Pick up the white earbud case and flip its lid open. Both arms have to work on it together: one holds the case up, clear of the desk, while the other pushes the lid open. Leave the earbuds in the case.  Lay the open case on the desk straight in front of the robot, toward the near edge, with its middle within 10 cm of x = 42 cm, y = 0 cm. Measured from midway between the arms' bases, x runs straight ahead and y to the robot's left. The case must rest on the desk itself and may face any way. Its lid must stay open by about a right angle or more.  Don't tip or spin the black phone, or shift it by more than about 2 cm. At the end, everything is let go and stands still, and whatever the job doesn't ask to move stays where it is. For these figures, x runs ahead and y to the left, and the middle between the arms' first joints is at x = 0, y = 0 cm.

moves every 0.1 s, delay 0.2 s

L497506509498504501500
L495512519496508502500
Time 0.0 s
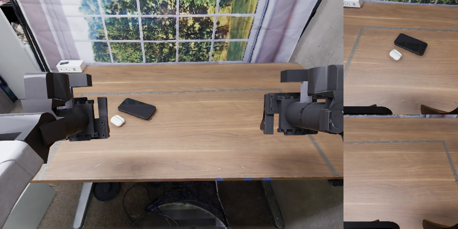C546 R573605337501568574600499500074 L445601336500567574600500500074

L492522534493515504500
L488532544491520505500
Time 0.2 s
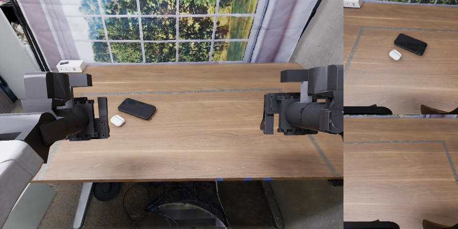C546 R573605337501568574600499500074 L445601337501568574600500499074

L486538548491524505500
L486538548492526504500
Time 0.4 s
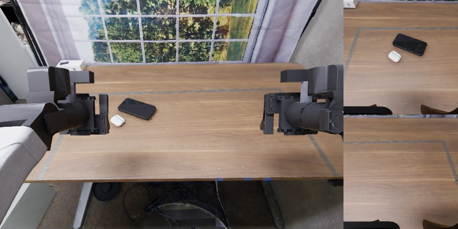C546 R573605337501568574600499500074 L443603343504570571600501493074

L487537549494528503500
L487537550495529502500
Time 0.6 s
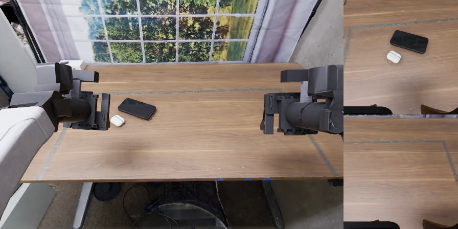C546 R573605337501568574600499500074 L441610350509574566599503483074

L488542548496530500500
L489547544495530499500
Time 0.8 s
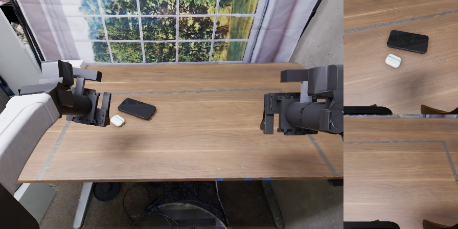C546 R573605337501568574600499500074 L438615359516576563596503472074

L493553540496530497500
L496555538496530496500
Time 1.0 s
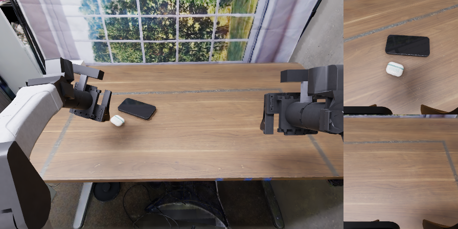C546 R573605337501568574600499500074 L435620369523577560591504459074

L501554531497523496500
L504551525497516496500
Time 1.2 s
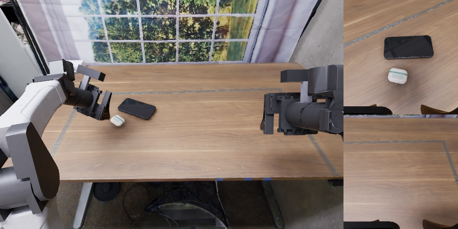C546 R573605337501568574600499500074 L433627377531577556585503448074

L508542514496509497500
L509534511497506497500
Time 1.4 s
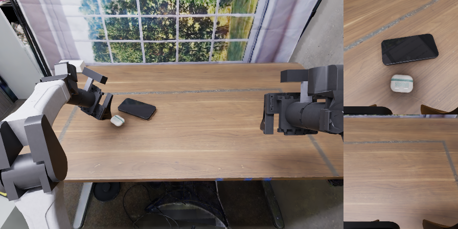C546 R573605337501568574600499500074 L432635384538576552579503439074

L507523505497504498500
L507517501498503498500
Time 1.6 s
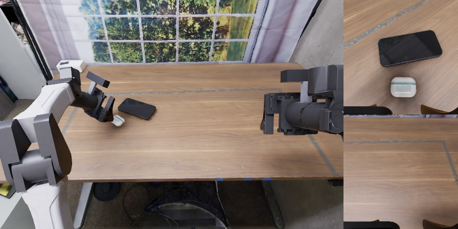C546 R573605337501568574600499500074 L432640386540576550577501436074

L506513500498502498500
L506513499498502498500
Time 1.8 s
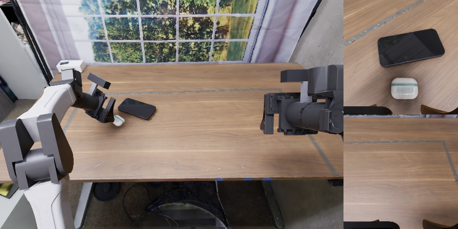C546 R573605337501568574600499500074 L432642387541576550577501436074

L507513498497502498500
L507513498497502498500
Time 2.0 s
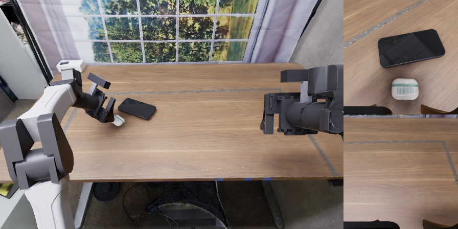C546 R573605337501568574600499500074 L432642387541576550577501436074

L506513498497502498500
L506513498497502498500
L506513498497502498500
L506514498497502498500
L506513498497502499500
L506513497497502499500
L505512498497502499500
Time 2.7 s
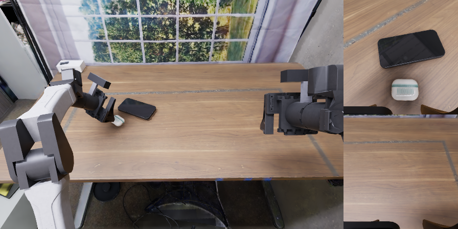C546 R573605337501568574600499500074 L433642388541576550576501436074

L504512498497502499500
L503512497497501499500
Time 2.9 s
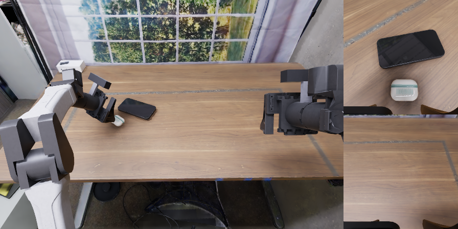C546 R573605337501568574600499500074 L433642388541576550576501435074

L504512496497501499500
L504512496497501499500
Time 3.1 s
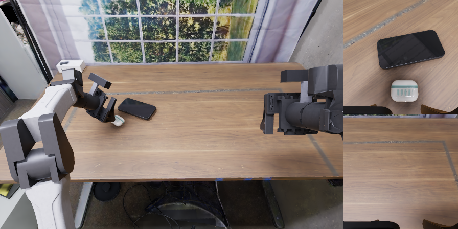C546 R573605337501568574600499500074 L433642388541576550576501435074

L504513496497501499500
L504513496497501499500
L504513496497501499500
L504513496497501499500
L504513496497501499500
L504512496497501499500
L503512496497501499500
L502510496497501499500
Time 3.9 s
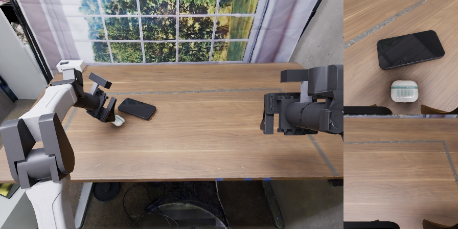C546 R573605337501568574600499500074 L433642388542576550576501435074

L501508496
L501506496
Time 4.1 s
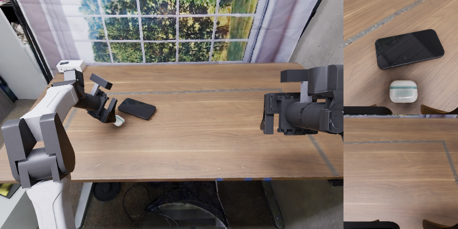C546 R573605337501568574600499500074 L434643388542576549576500435074

L501505496
L501505497
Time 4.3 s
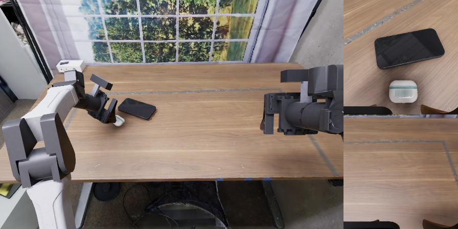C546 R573605337501568574600499500074 L434644388542576549576500435074

L506512499
L510518502
L510518502
L510520504
L507518504498498499500
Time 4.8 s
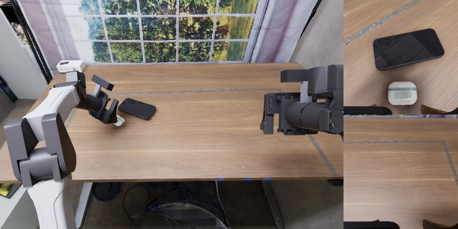C546 R573605337501568574600499500074 L435645388543576549575500434074

L504515505499497500500
L502513505499497500500
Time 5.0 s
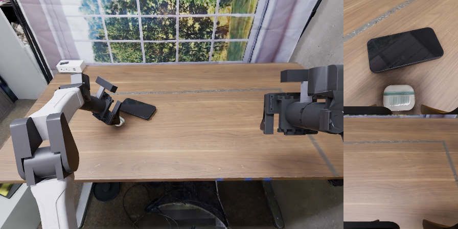C546 R573605337501568574600499500074 L438648389544576547574500433074

L501511503499497500500
L500512503498497500500
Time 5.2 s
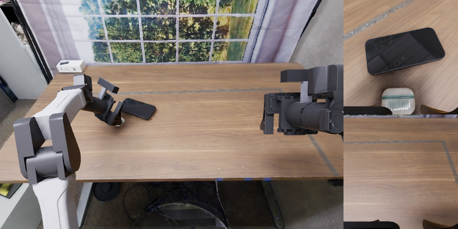C546 R573605337501568574600499500074 L439649390544576548574499433074

L500512503498497501500
L500513503498497501500
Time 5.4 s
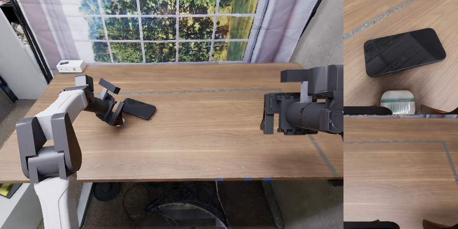C546 R573605337501568574600499500074 L439650391544576548574499433074

L500510503498497501500
L498506503
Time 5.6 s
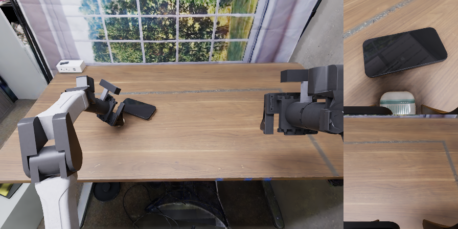C546 R573605337501568574600499500074 L440652391544576548574499433074

L496503503
L495501503
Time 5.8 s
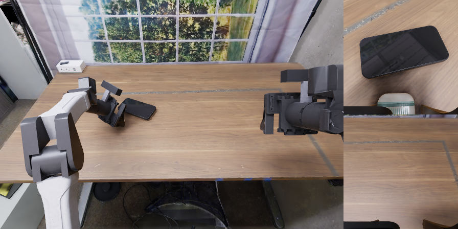C546 R573605337501568574600499500074 L441654391544576547574498433074

L495501503
L495500503
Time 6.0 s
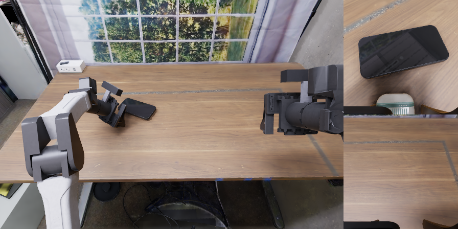C546 R573605337501568574600499500074 L441654391544576547574498433074

L495501503
L495501503
L495501503
L495501503
L495500503
L495501503
L496500502
L497500501
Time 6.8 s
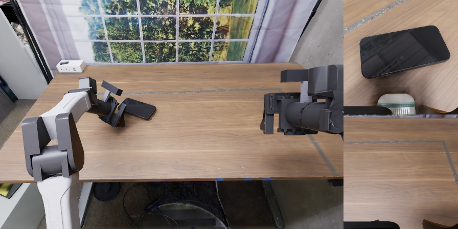C546 R573605337501568574600499500074 L441654391544577547575498434074

L497500501
L497500501
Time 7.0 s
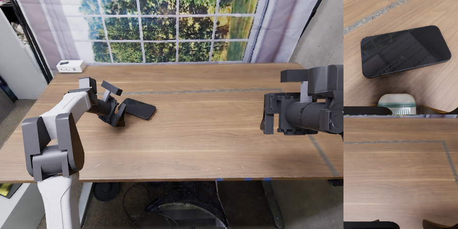C546 R573605337501568574600499500074 L440654391543577547575498434074

L497500501
L497500501
L497500501
L497501501
L497500501
L497500501
L498500501
L498500501
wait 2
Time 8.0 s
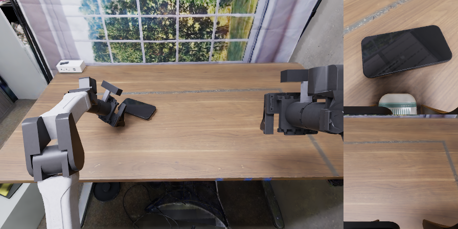C546 R573605337501567574600499500074 L440654391543577547576498435073

L498500500500500500460
L498500500500500500460
L499500500500500500460
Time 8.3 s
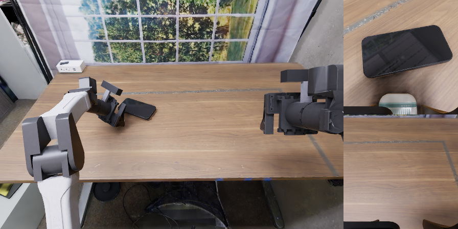C546 R573605337501567574600499500074 L440654392543577548576498435067

L499501499500500500460
L499500499500500500460
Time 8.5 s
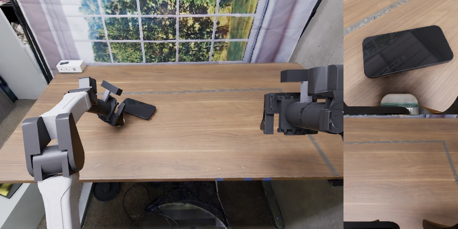C546 R573605337501567574600499500074 L440654392542577548576499435058

L499500499500500500460
R500500500500500500460 L499488499
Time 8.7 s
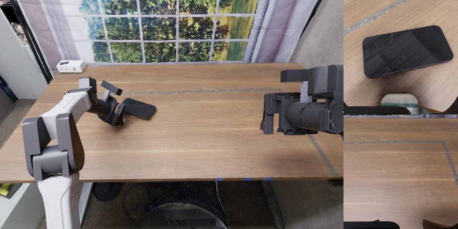C546 R573605337501567574600499500074 L440654392542577548576499435058

R500500500500500500460 L500476499
R492503502498492498460 L509460494502506497490
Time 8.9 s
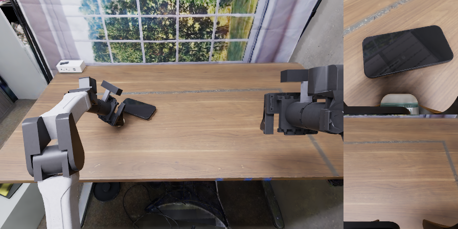C546 R573605337501567574600499500067 L440654392542577548576499435058

R483507504495485497461 L520448488504512494490
R471512508492473495483 L538451476504519490490
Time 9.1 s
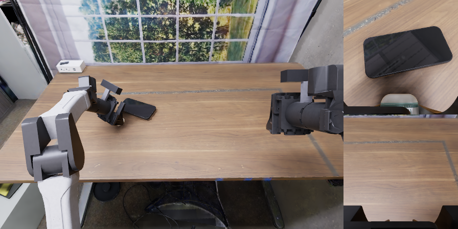C546 R573605337501567574600499500028 L440652392542577548576499435058

R460519510488463494500 L551449467506523488490
R455525508487457494500 L562449463509525487490
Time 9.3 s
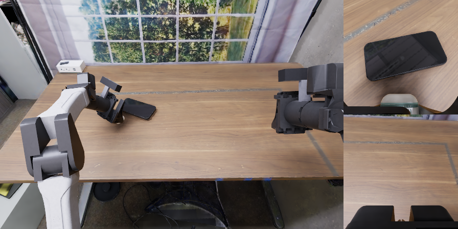C546 R571604338497567574600497506001 L441649391545576546573497432058

R453527505487454494500 L568454461511526486490
R452526502489453496500 L569462463511526485490
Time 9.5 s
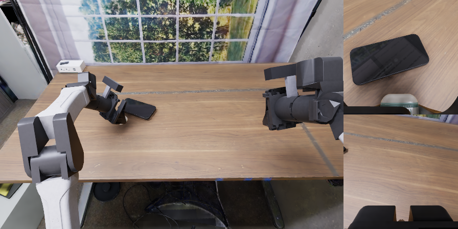C546 R565605342487570570597495523000 L447646387553574542567494426058

R451524502490451497500 L566468466513526484490
R450524502492451499500 L563473468513525484490
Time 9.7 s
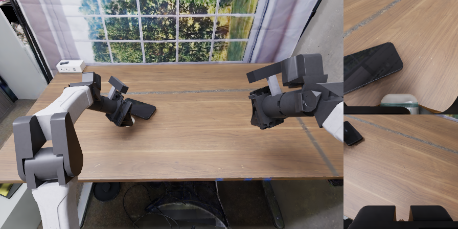C546 R559609345475574562590494544000 L458642380562570536557491418058

R449524502493450501500 L562473467514524484490
R449526500495451504500 L562473468515524483490
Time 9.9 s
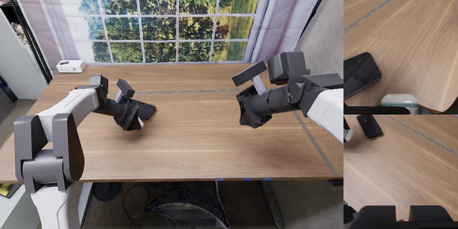C546 R551611347462577552577495563000 L467641374571565529547489412058

R449526499495451507500 L563472468515524482490
R448527497497451510500 L563473469515523481490
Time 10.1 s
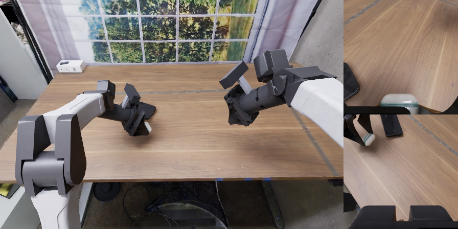C546 R543614350451577541560496580000 L476642368577559522536488408058

R447527497498452513500 L562476468515523481490
R451526494498461512500 L554478471514520482490
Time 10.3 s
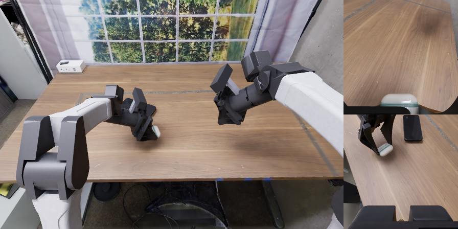C546 R536617352441576528540498591000 L485641363584553515525488404058

R456524492498471511500 L546478476513517483490
R467519490497482507500 L533476484512513486490
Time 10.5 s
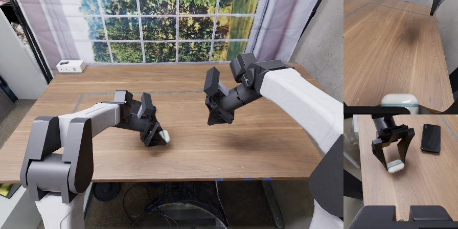C546 R528621355432572514519499598000 L494642357588546508514489402058

R475514492497490505500 L523474489511510488490
R486509495497495503500 L514474494510507491490
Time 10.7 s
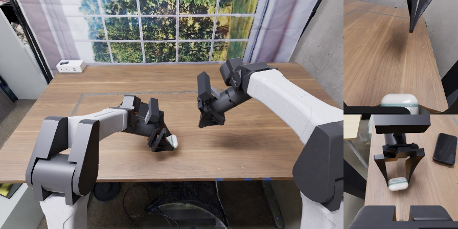C546 R521624354428569504505500600000 L501643353591541502506491401058

R493508497497497502500 L508476495508505493490
R496508499498498501500 L504478494506503494490
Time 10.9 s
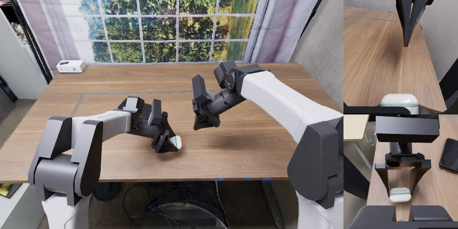C546 R517625353427568500501500600000 L504643352593537500502494400058

R497508499 L504479494505503495490
R498509499497499501500 L503479494505503495490
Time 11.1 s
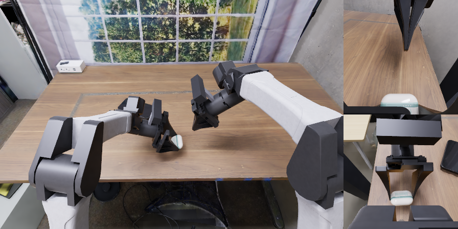C546 R517625353426567500500500600000 L505642352593536499501495400058

R498509499497499501500 L503478494505503495490
R497509499497499501500 L503478494505503495490
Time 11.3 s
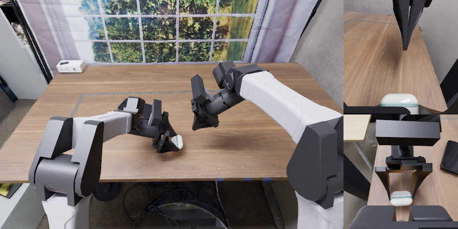C546 R516625353426567500500500600000 L505642352593536499501496400058

R497509499497499501500 L503478494505503495490
R498509499 L503479494504503496490
R498509499 L503479494504502496490
R498509499 L503479494504502496490
R497509499 L503479494504502496490
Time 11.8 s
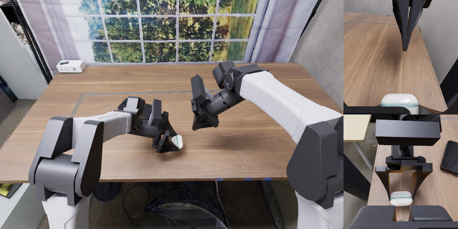C546 R516625353426567500500500600000 L505642352594535499501496400058

R497509499 L503479494504503496490
R498508499 L503479493504503496490
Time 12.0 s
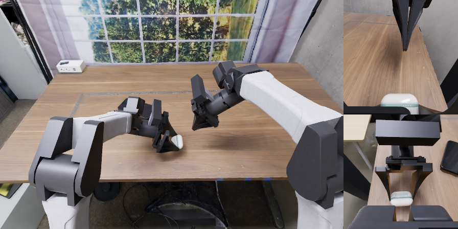C546 R516625353426567500500500600000 L505642352594535499501497400058

R498507499 L503480494504502496490
R499506499 L502483494503502497490
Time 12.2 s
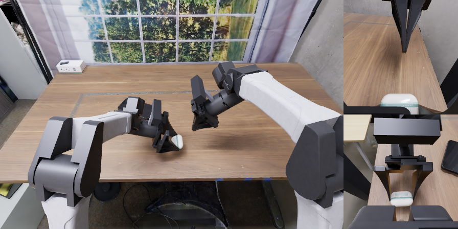C546 R516626353426567499499501600000 L505642352594535499500497400058

R499506499 L502485495502502497490
R499506499 L502485496502502497490
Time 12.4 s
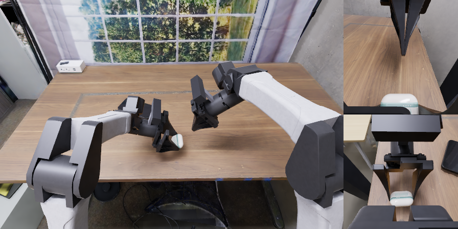C546 R516626353426567499499501600000 L505641352594534499500498400058

R498506499 L502485496502502497490
R498506499 L502485496502502497490
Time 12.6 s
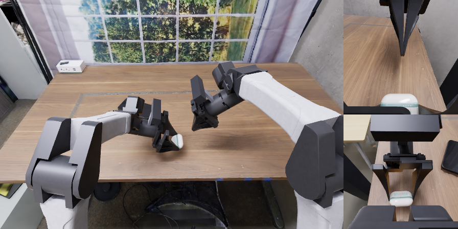C546 R516626353426567499499501600000 L505641352594534499500498400058

R499506499 L502485496502502497490
R499506499 L502485496502502497490
R499506499 L502486496502502497490
R498506499 L501487496502502498490
R499506499 L501489497
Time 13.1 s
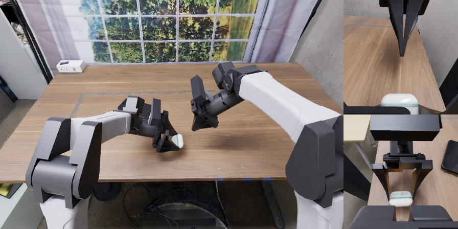C546 R516626353426567499499501600000 L505640352594534499500498400058

R499506499 L500493497
R499505499 L500495498
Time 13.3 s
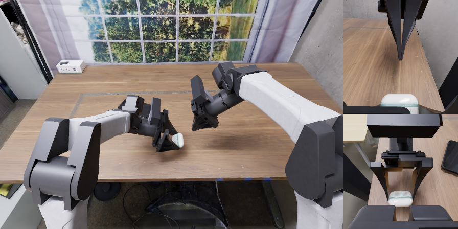C546 R516626353426567499499501600000 L505638351595533499499499400058

R499505499 L501494499
R496505499 L501494499
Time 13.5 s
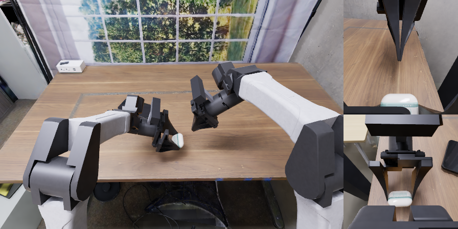C546 R516626353426567499499501600000 L505638351594533498499499400058

R493505499 L501494499
R492505499 L501494500
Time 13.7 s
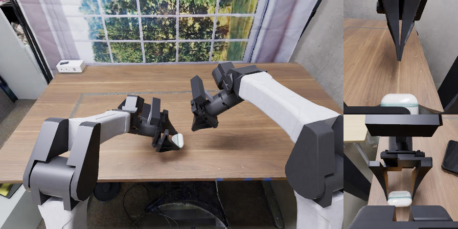C546 R516626353426567499499501600000 L505638351594533498499499400058

R490505499 L501494500
R490505499 L501494499
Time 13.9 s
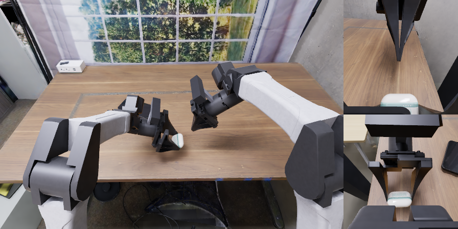C546 R515626353425567499499500600000 L505638351594533498499499400058

R491505499 L501494500
R491504500 L501494500
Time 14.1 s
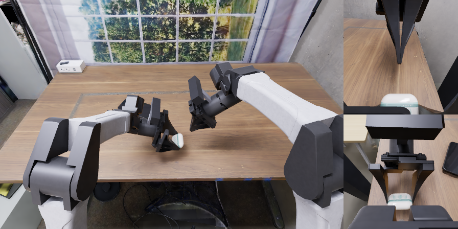C546 R514626353425567498498500600000 L505638351594533498499499400058

R491504501 L501494499
R492504501 L501494500
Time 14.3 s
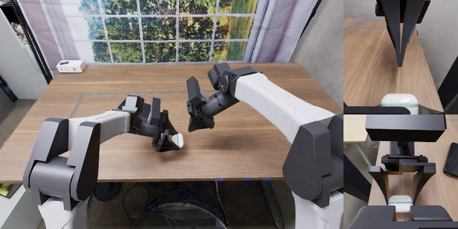C546 R513626352425566498498501600000 L505638351594533498499499400058

R492505501 L501494500
R491505501 L501494499
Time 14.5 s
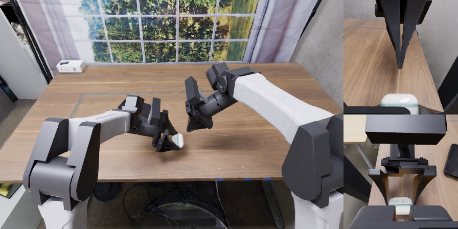C546 R511626352425566498498501600000 L505638351594533498499499400058

R492505501 L501494499
R492506501 L501494500
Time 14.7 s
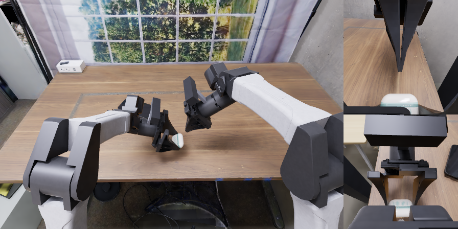C546 R510626352425566498498501600000 L505638351594533498499499400058

R492507501 L500494500
R494507501 L501494500
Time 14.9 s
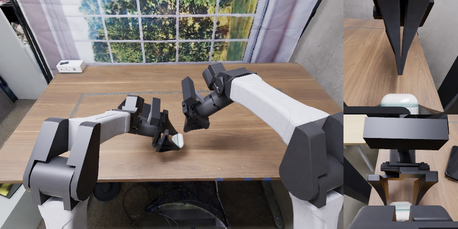C546 R509627352425566497497501600000 L505638351594533498499499400058

R494509501 L501494500
R494511501 L501494500
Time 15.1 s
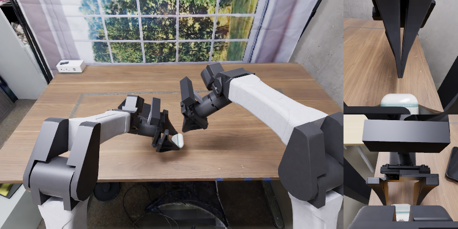C546 R507627352424565497497501600000 L505638351594533498499499400058

R495512501499502497500 L501494500
R496515501498502497500 L501494500
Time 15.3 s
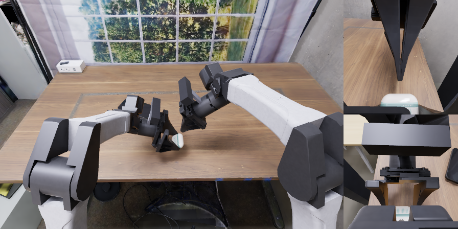C546 R506626352424565498497500600000 L505638351594533498499498400058

R497517500498502497500 L501494500
R499518499497502497500 L500495500
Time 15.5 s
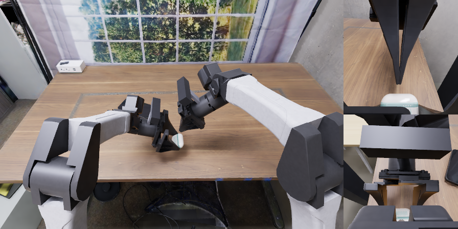C546 R505626353424565498497499600000 L505638351595533498499498400058

R501521498497502497500 L500496500
R502522498496501497500 L500498500
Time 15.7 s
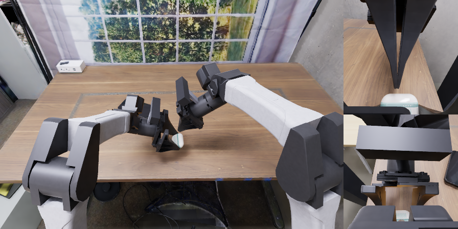C546 R504627353424565499497499600000 L505638351595532498498499400058

R502522497497501497500
R502521498497501497500
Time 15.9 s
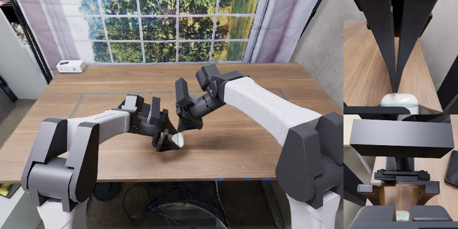C546 R504628353424565499498499600000 L506637351595532498498499400058

R502521497497501497500
R502519498497501497500
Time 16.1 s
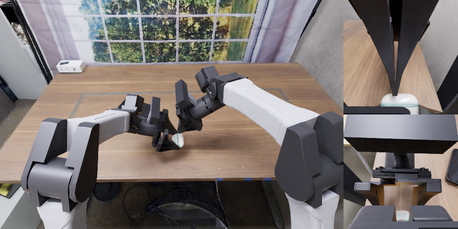C546 R504630353424565499498499600000 L506637351595532498498500400058

R502520497498501497500
R502522497497501497500
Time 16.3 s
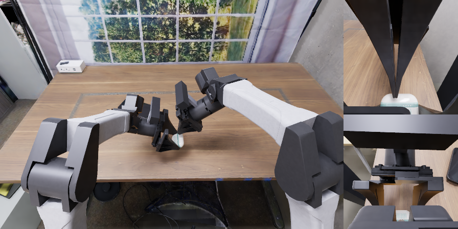C546 R504631353424565499498499600000 L506637351595532498498500400058

R503522496497501497500
R502520497498501497500
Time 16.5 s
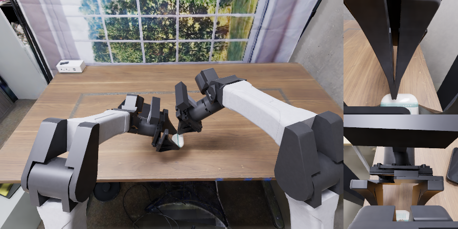C546 R504632353424565499498499600000 L506637351595532498498500400058

R502521498498501497500
R502520497498501497500
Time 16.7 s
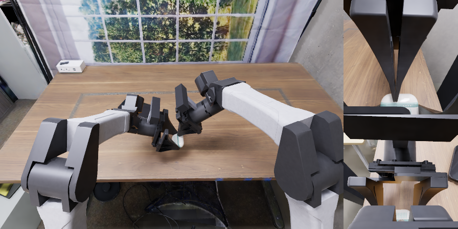C546 R504633353424565498498500600000 L506637351595532498498500400058

R503521497497501497500
R503523497497501497500
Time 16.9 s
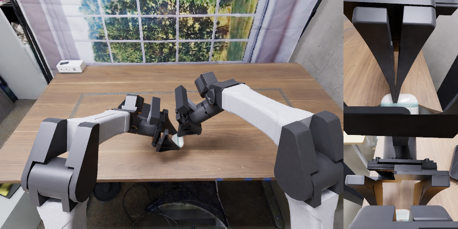C546 R504634353424565499497499600000 L505637351595532498498499400058

R504524496497502496500
R500500500500500500500
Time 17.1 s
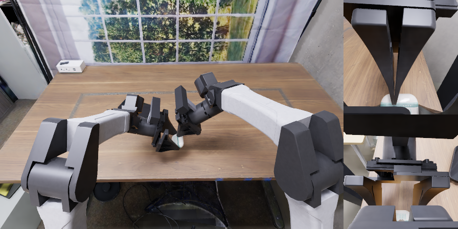C546 R503635354423564499497498600000 L505637351594533498498499400058

R500500500 L501498501
L501498501
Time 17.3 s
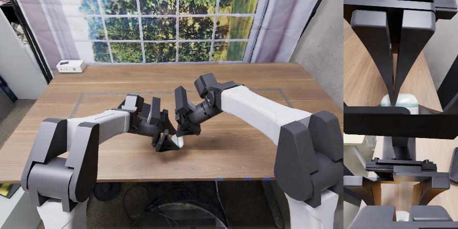C546 R503635354423563499497498600000 L505638351594533498499499400058

R501501499 L501499502
R502503498 L500500502
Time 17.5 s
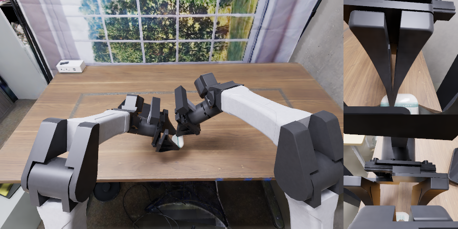C546 R502635354422563499497497600000 L506637350595532498498499400058

R504503498 L500501503
R506502497 L500501503
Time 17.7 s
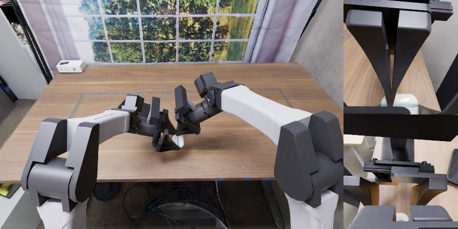C546 R502634354422563500497497600000 L506637350595531497497499400058

R508502497 L499501503
R508502497 L499501503
R510501497 L499501503
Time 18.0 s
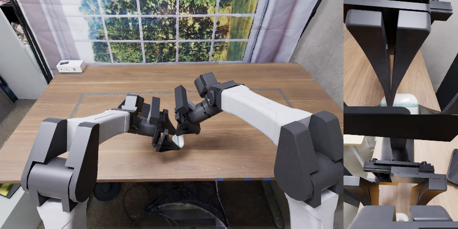C546 R502634354422563500497497600000 L506637350595531497497499400058

R512501498 L499501503
R513501498 L499501503
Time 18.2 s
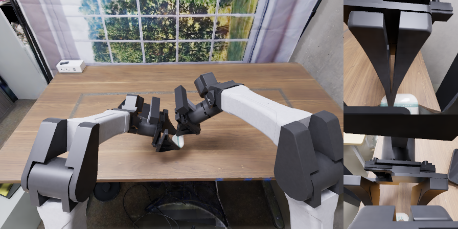C546 R503635354422563499496497600000 L506637350595531497497499400058

R515502498 L499501503
R517503498 L499501503
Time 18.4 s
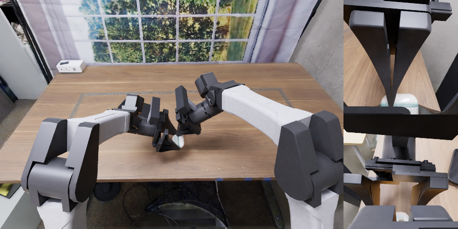C546 R503634354422563499496497600000 L506637350595531497497499400058

R519505498 L498501503
R521507498498502497500 L498501503
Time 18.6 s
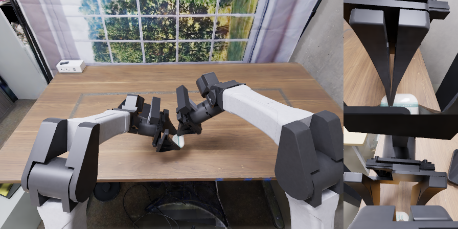C546 R503634354422562498495497600000 L506637350595531497497499400058

R524510498498502497500 L498501503
R526511498499502496500 L498501503
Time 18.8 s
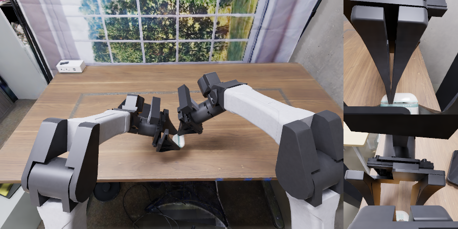C546 R504634354421561498495497600000 L506637350595531497497499400058

R529512497499502495500 L499501502
R530511497499502494500
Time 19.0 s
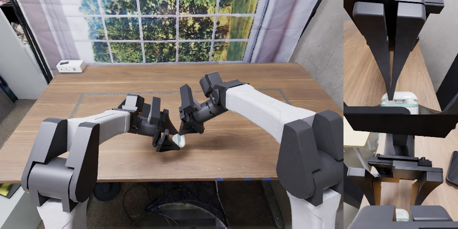C546 R505634355420560498495497600000 L506637350595532497498499400058

R529508496498502494500
R525504494498501495500
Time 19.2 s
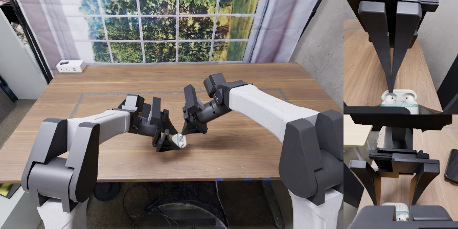C546 R509635355420560499496497600000 L506637351594533498498499400058

R521502493498500496500
R516501493499500497500
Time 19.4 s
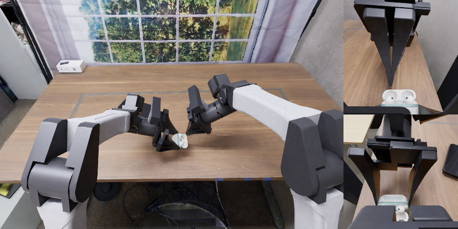C546 R512636356421561499497497600000 L506637351595533498498500400058

R511500493499500497500
R508499493
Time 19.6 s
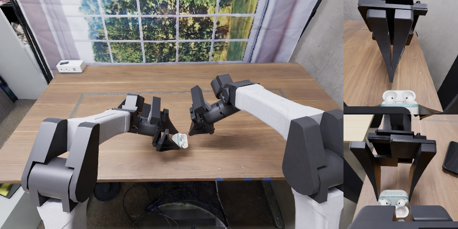C546 R514636356421562499497497600000 L506637351595532498498500400058

R507499493
R507499493
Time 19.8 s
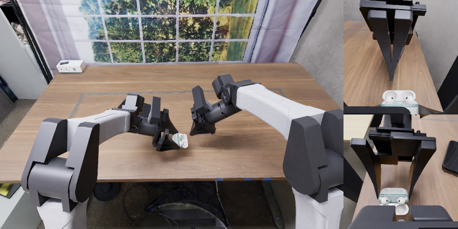C546 R515636356421562499496497600000 L506637351595532498498500400058

R506499494
R506499494
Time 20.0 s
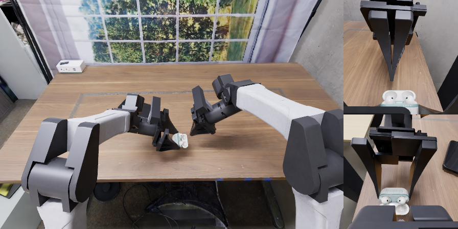C546 R515636356421562499496497600000 L506637351595532498498500400058

R506499494
R506499494
R506499494
R506499494
R506499494
R505498495
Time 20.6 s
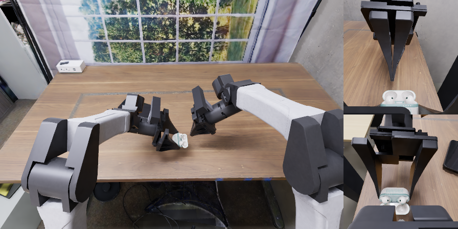C546 R515636355422562499496497600000 L506637351595532498498500400058

R504497497
R503497500
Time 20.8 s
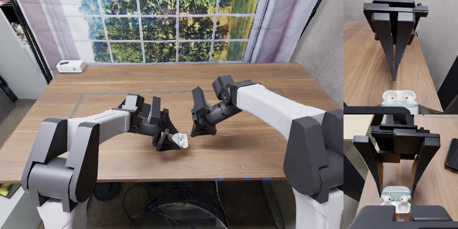C546 R516637354422563498496498600000 L506637351595532498498500400058

R503498500
R502498500
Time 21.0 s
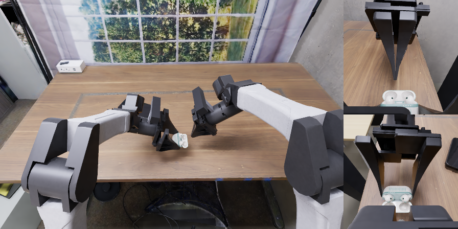C546 R516637354423563498496499600000 L506637351595532498498500400058

R502498500
R502498500
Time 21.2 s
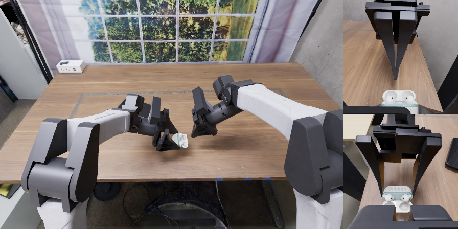C546 R516637354423563498496499600000 L506637351595532498498500400058

R502498500
R502498500
R502498500
R502498500
R501498500
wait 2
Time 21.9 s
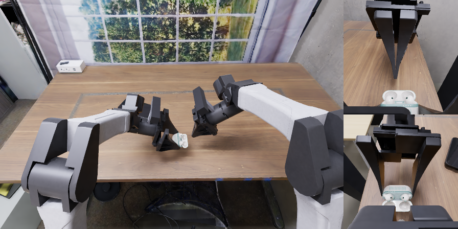C546 R517636354423563498496498600000 L506637351595532498498500400058

hold
L500504500
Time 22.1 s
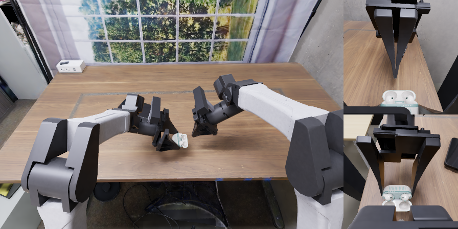C546 R517636354423563499497498600000 L506637351595532498498500400058

L500507500
L500508500
L499511500
L500513500
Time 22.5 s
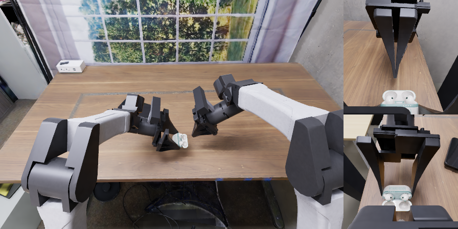C546 R517636354423563499497498600000 L506637351595532498498500400058

L500514500
L500516500
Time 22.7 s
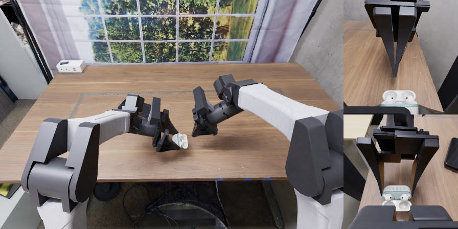C546 R517636354423563499497498600000 L506637351595532498498501400058

L500517501
L500518501
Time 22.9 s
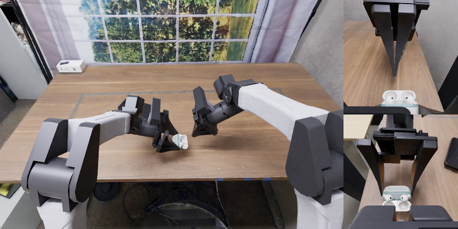C546 R517636354423563499497498600000 L506638351595532498498501400058

L500521500
L500524499
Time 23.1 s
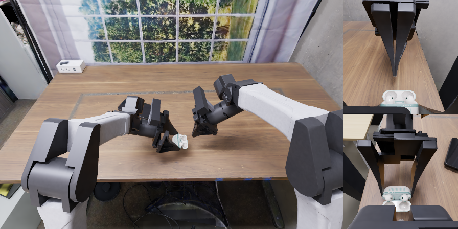C546 R517636354423563499497498600000 L506638351595532499498502400058

L500525499497500500490
L500525499497500500490
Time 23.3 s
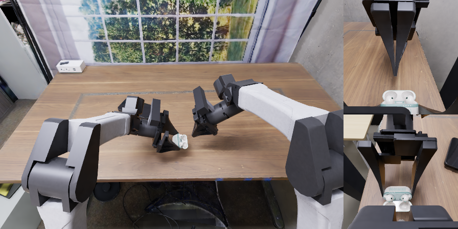C546 R517636354423563499497498600000 L506639351595532499498503400058

L500524500497500500490
L500523500
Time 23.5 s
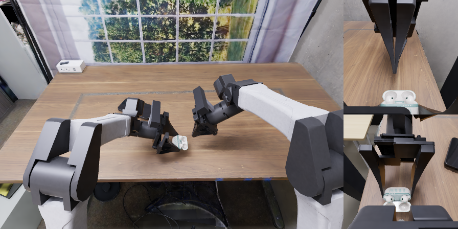C546 R517636354423563499497498600000 L506641351595532499498503400058

L500523499
L500523498497500500490
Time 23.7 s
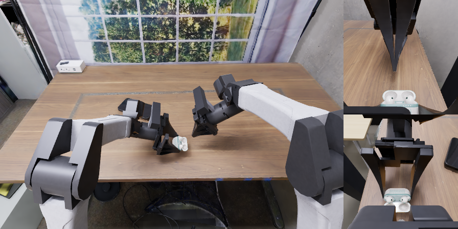C546 R517636354423563499497498600000 L506642351595532499498503400058

L500523498497500500490
L500523499497500500490
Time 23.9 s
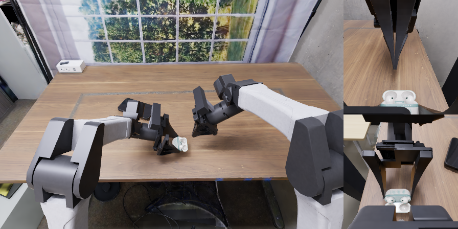C546 R517636354423563499497498600000 L506643351595532499498503400058

L500523499497500500490
L500523499497500500490
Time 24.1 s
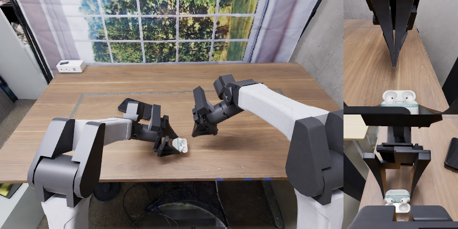C546 R517636354423563499497498600000 L506645351595531499498503400058

L500524498496500501490
L500524498496500501490
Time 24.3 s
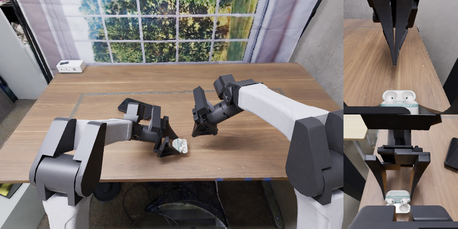C546 R517636354423563499497498600000 L506646351595531499498503400058

L500523498497500501490
L499523499
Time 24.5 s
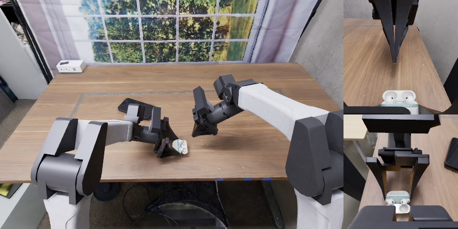C546 R517636354423563499497498600000 L506647351595531499498503400058

L499524498
L499525499
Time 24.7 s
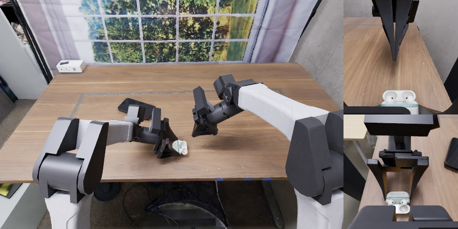C546 R517636354423563499497498600000 L506648351595531499498503400058

L500525498497500500490
L500525498497500500490
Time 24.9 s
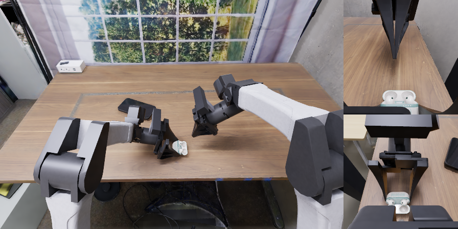C546 R517636354423563499497498600000 L506649351595531499498503400058

L500524498497500500490
L499524498497500501490
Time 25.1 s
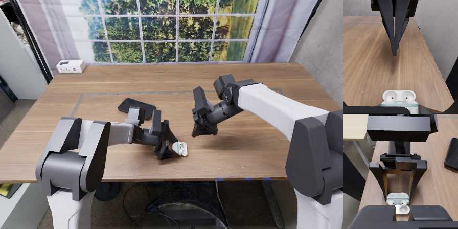C546 R517636354423563499497498600000 L506651351595531499498503400058

L499527497496500502490
L498529497496499502490
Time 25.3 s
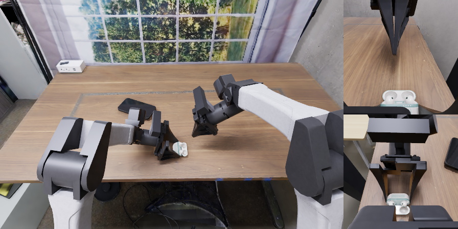C546 R517636354423563499497498600000 L506651351595530499498504400058

L500500500500500500490
L500500500
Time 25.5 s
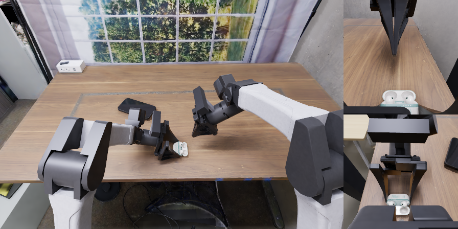C546 R517636354423563499497498600000 L507651351596529498497504400058

hold
hold
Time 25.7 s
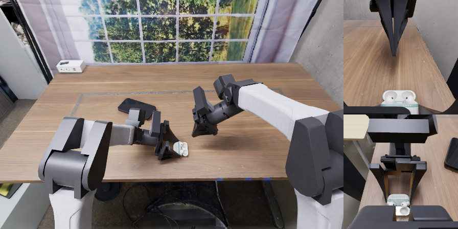C546 R517636354423563499497498600000 L507651351596528498497505400058

L499501500499500501517
L499501500500500501517
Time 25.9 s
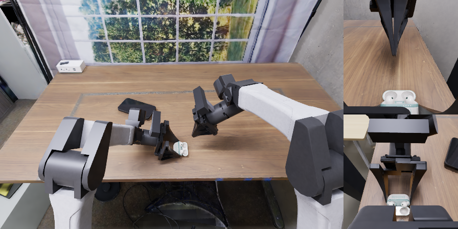C546 R517636354423563499497498600000 L507651351596528498497505400058

L499501500500500501517
hold
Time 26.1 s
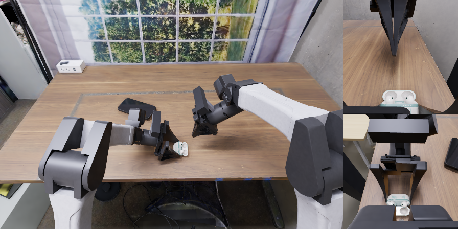C546 R517636354423563499497498600000 L507651351596528498497504400065

hold
hold
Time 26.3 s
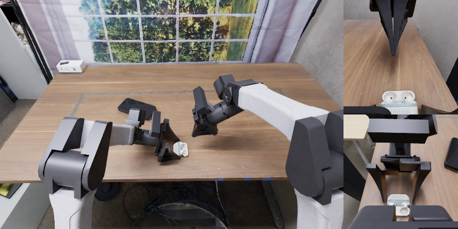C546 R517636354423563499497498600000 L507651351596528498497504400075

hold
R504497500500500500540 L493497502
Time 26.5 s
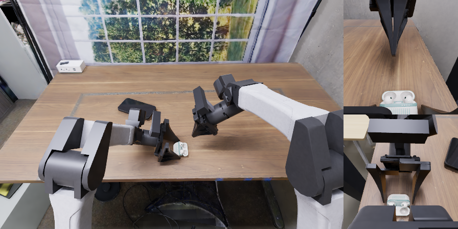C546 R517636354423563499497498600000 L507651351596529498497504400074

R508494500500500500540 L488493502
R515488500500500500540 L480483502
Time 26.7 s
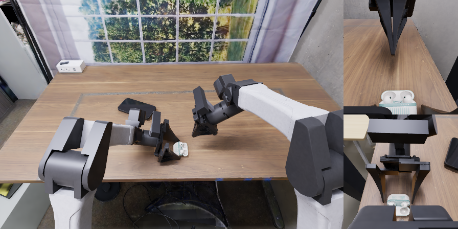C546 R517636354423564498497498600003 L507651350596529498496503400074

R520483503501500501540 L474475504
R517482505502500501528 L478475503
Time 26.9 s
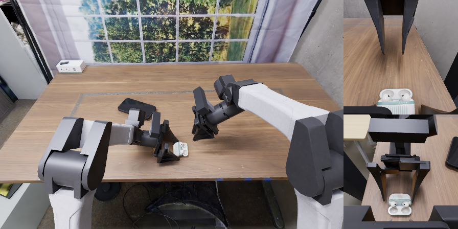C546 R518636353423564497496500600037 L505652350595530497496503400074

R514480505503500502518 L483475500
R510482503502499502500 L488479496
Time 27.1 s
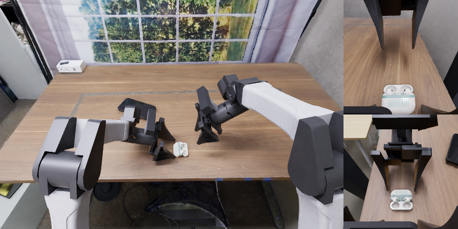C546 R521635353424564498497501600065 L501648351595530499497504400074

R509483502502498502500 L489482495
R509484504502499502500 L490482497
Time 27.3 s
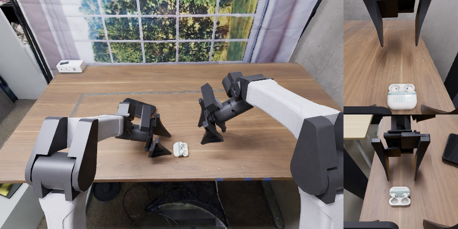C546 R524633353424565498498500600075 L498645352595530499498505400074

R506487503502499502500 L491485498
R505490502502499502500 L493486499
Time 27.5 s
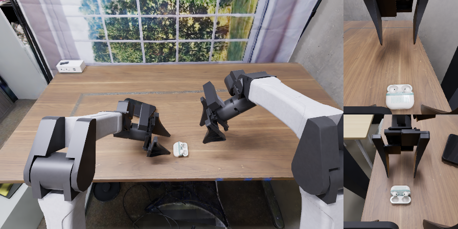C546 R525631353424565498498500600075 L497643351595530498497504400074

R503490503502499503500 L494487500
R504488504502499503500 L494487501
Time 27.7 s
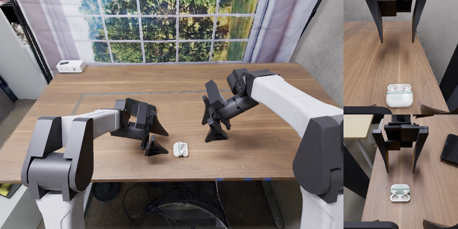C546 R526630353424565498498500600075 L495641351595530498497504400074

R504487506503499503500 L493486502
R504486506503499503500 L493486502
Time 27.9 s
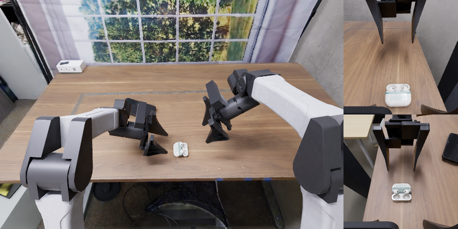C546 R527630353424565497497501600075 L495640350595530497496503400074

R502489505502499503500 L494488502
R501492504502499503500 L496490502
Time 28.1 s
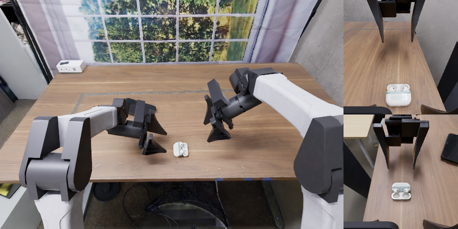C546 R528629353424565498497500600075 L494639351595530497496503400074

R499494504502499503500 L498492503
R499495505502500503500 L499493503
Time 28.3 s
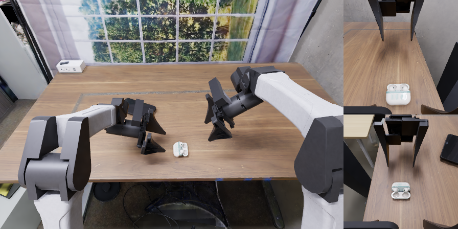C546 R529628353424565498497500600075 L493638350595530497496503400074

R498495505502500503500 L499493504
R498495505502500503500 L499493504
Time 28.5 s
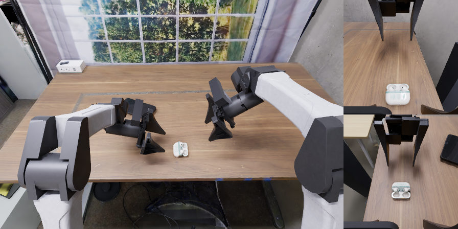C546 R529628353424565498497500600075 L493638350595530497496503400074

R498495505502500503500 L499493504
R499495505502500503500 L499494504
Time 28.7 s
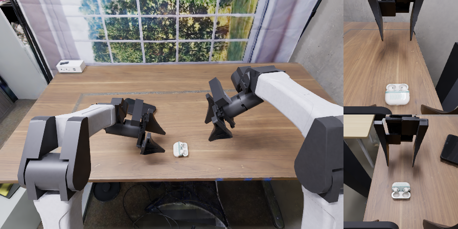C546 R529628353424565498497500600075 L493638350595530497496502400074

R499495505502500503500 L499493505
R499495505502500503500 L499494505
R499495505502500503500 L499494505
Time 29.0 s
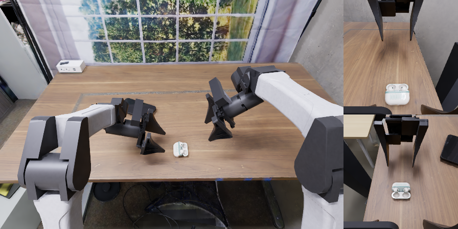C546 R529628353424565498497500600075 L493638350595530497496502400074

R498496505 L499494505
R498496505 L499494505
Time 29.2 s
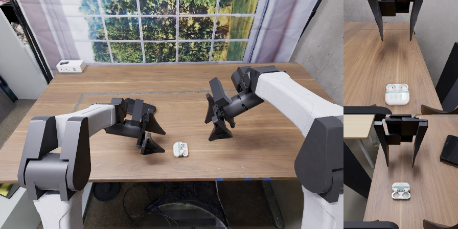C546 R529628353424565498497500600075 L493638350595530497496502400074

R498496505 L499494505
R499496505 L499494504
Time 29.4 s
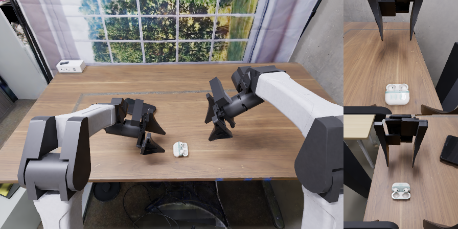C546 R529628353424565498497500600075 L493638350595530497496503400074

R499496505 L499496503
R499496505 L500498501
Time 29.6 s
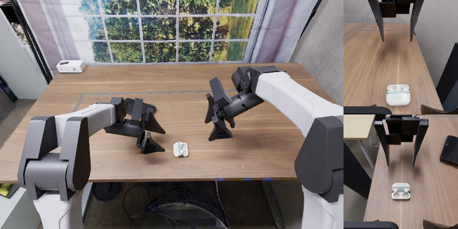C546 R529628353424564498497500600075 L493637351595530497496503400074

R499496505
R499497505
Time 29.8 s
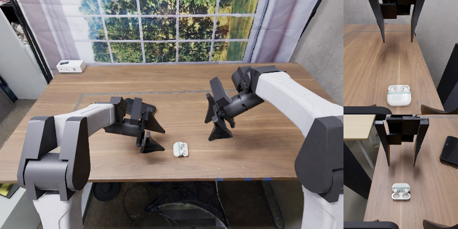C546 R529627353423564498497500600075 L493636351596529498496504400074

R499497505
R499497505
R499497505
R499497505
R499497505
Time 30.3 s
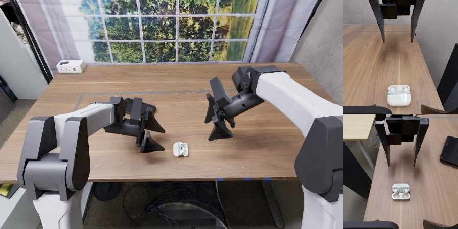C546 R529627353423564498497500600075 L493636351596529498496504400074

R500497504
R500498504
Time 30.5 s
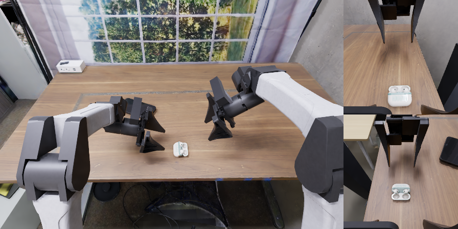C546 R529627353423564498497500600075 L493636351596529498496505400074

R500498504
R500498504
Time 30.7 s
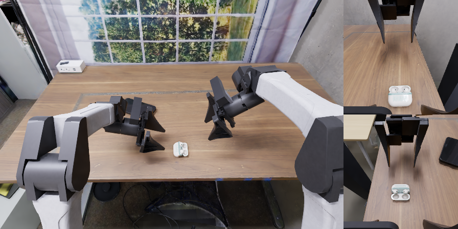C546 R528627353423563498497500600075 L493636351596529498496505400074

R500498504
R500499503
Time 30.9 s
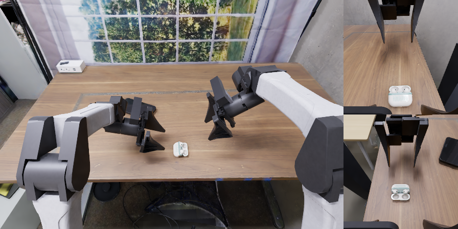C546 R529627353423563498497500600075 L493636351596529498496505400074

R500499503
R500499503
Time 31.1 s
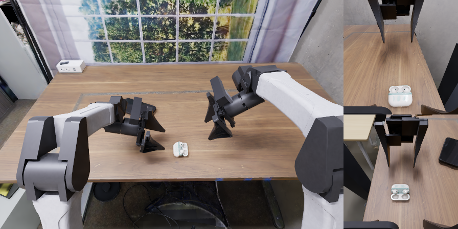C546 R529627353423563498497499600075 L493636351596529498496505400074

R500500502
R500500502
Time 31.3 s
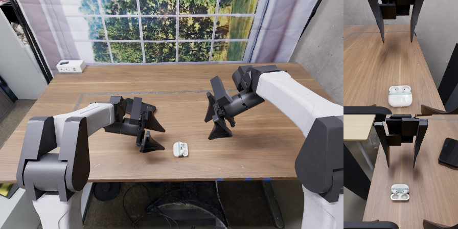C546 R529627354423563498497499600075 L493636351596529498496505400074

R500500502
hold
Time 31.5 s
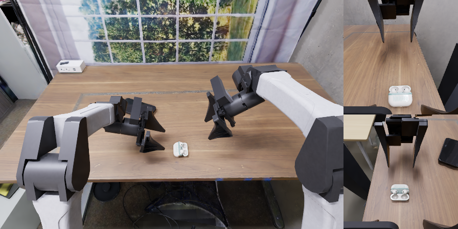C546 R529627354422563498497499600075 L493636351596529498496505400074

hold
hold
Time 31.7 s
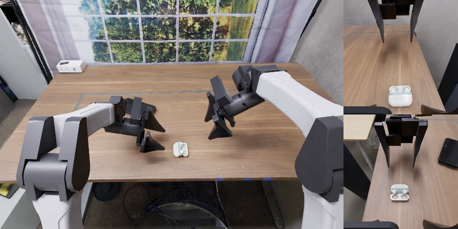C546 R529627354422563498497499600075 L493636351596529498496505400074

done
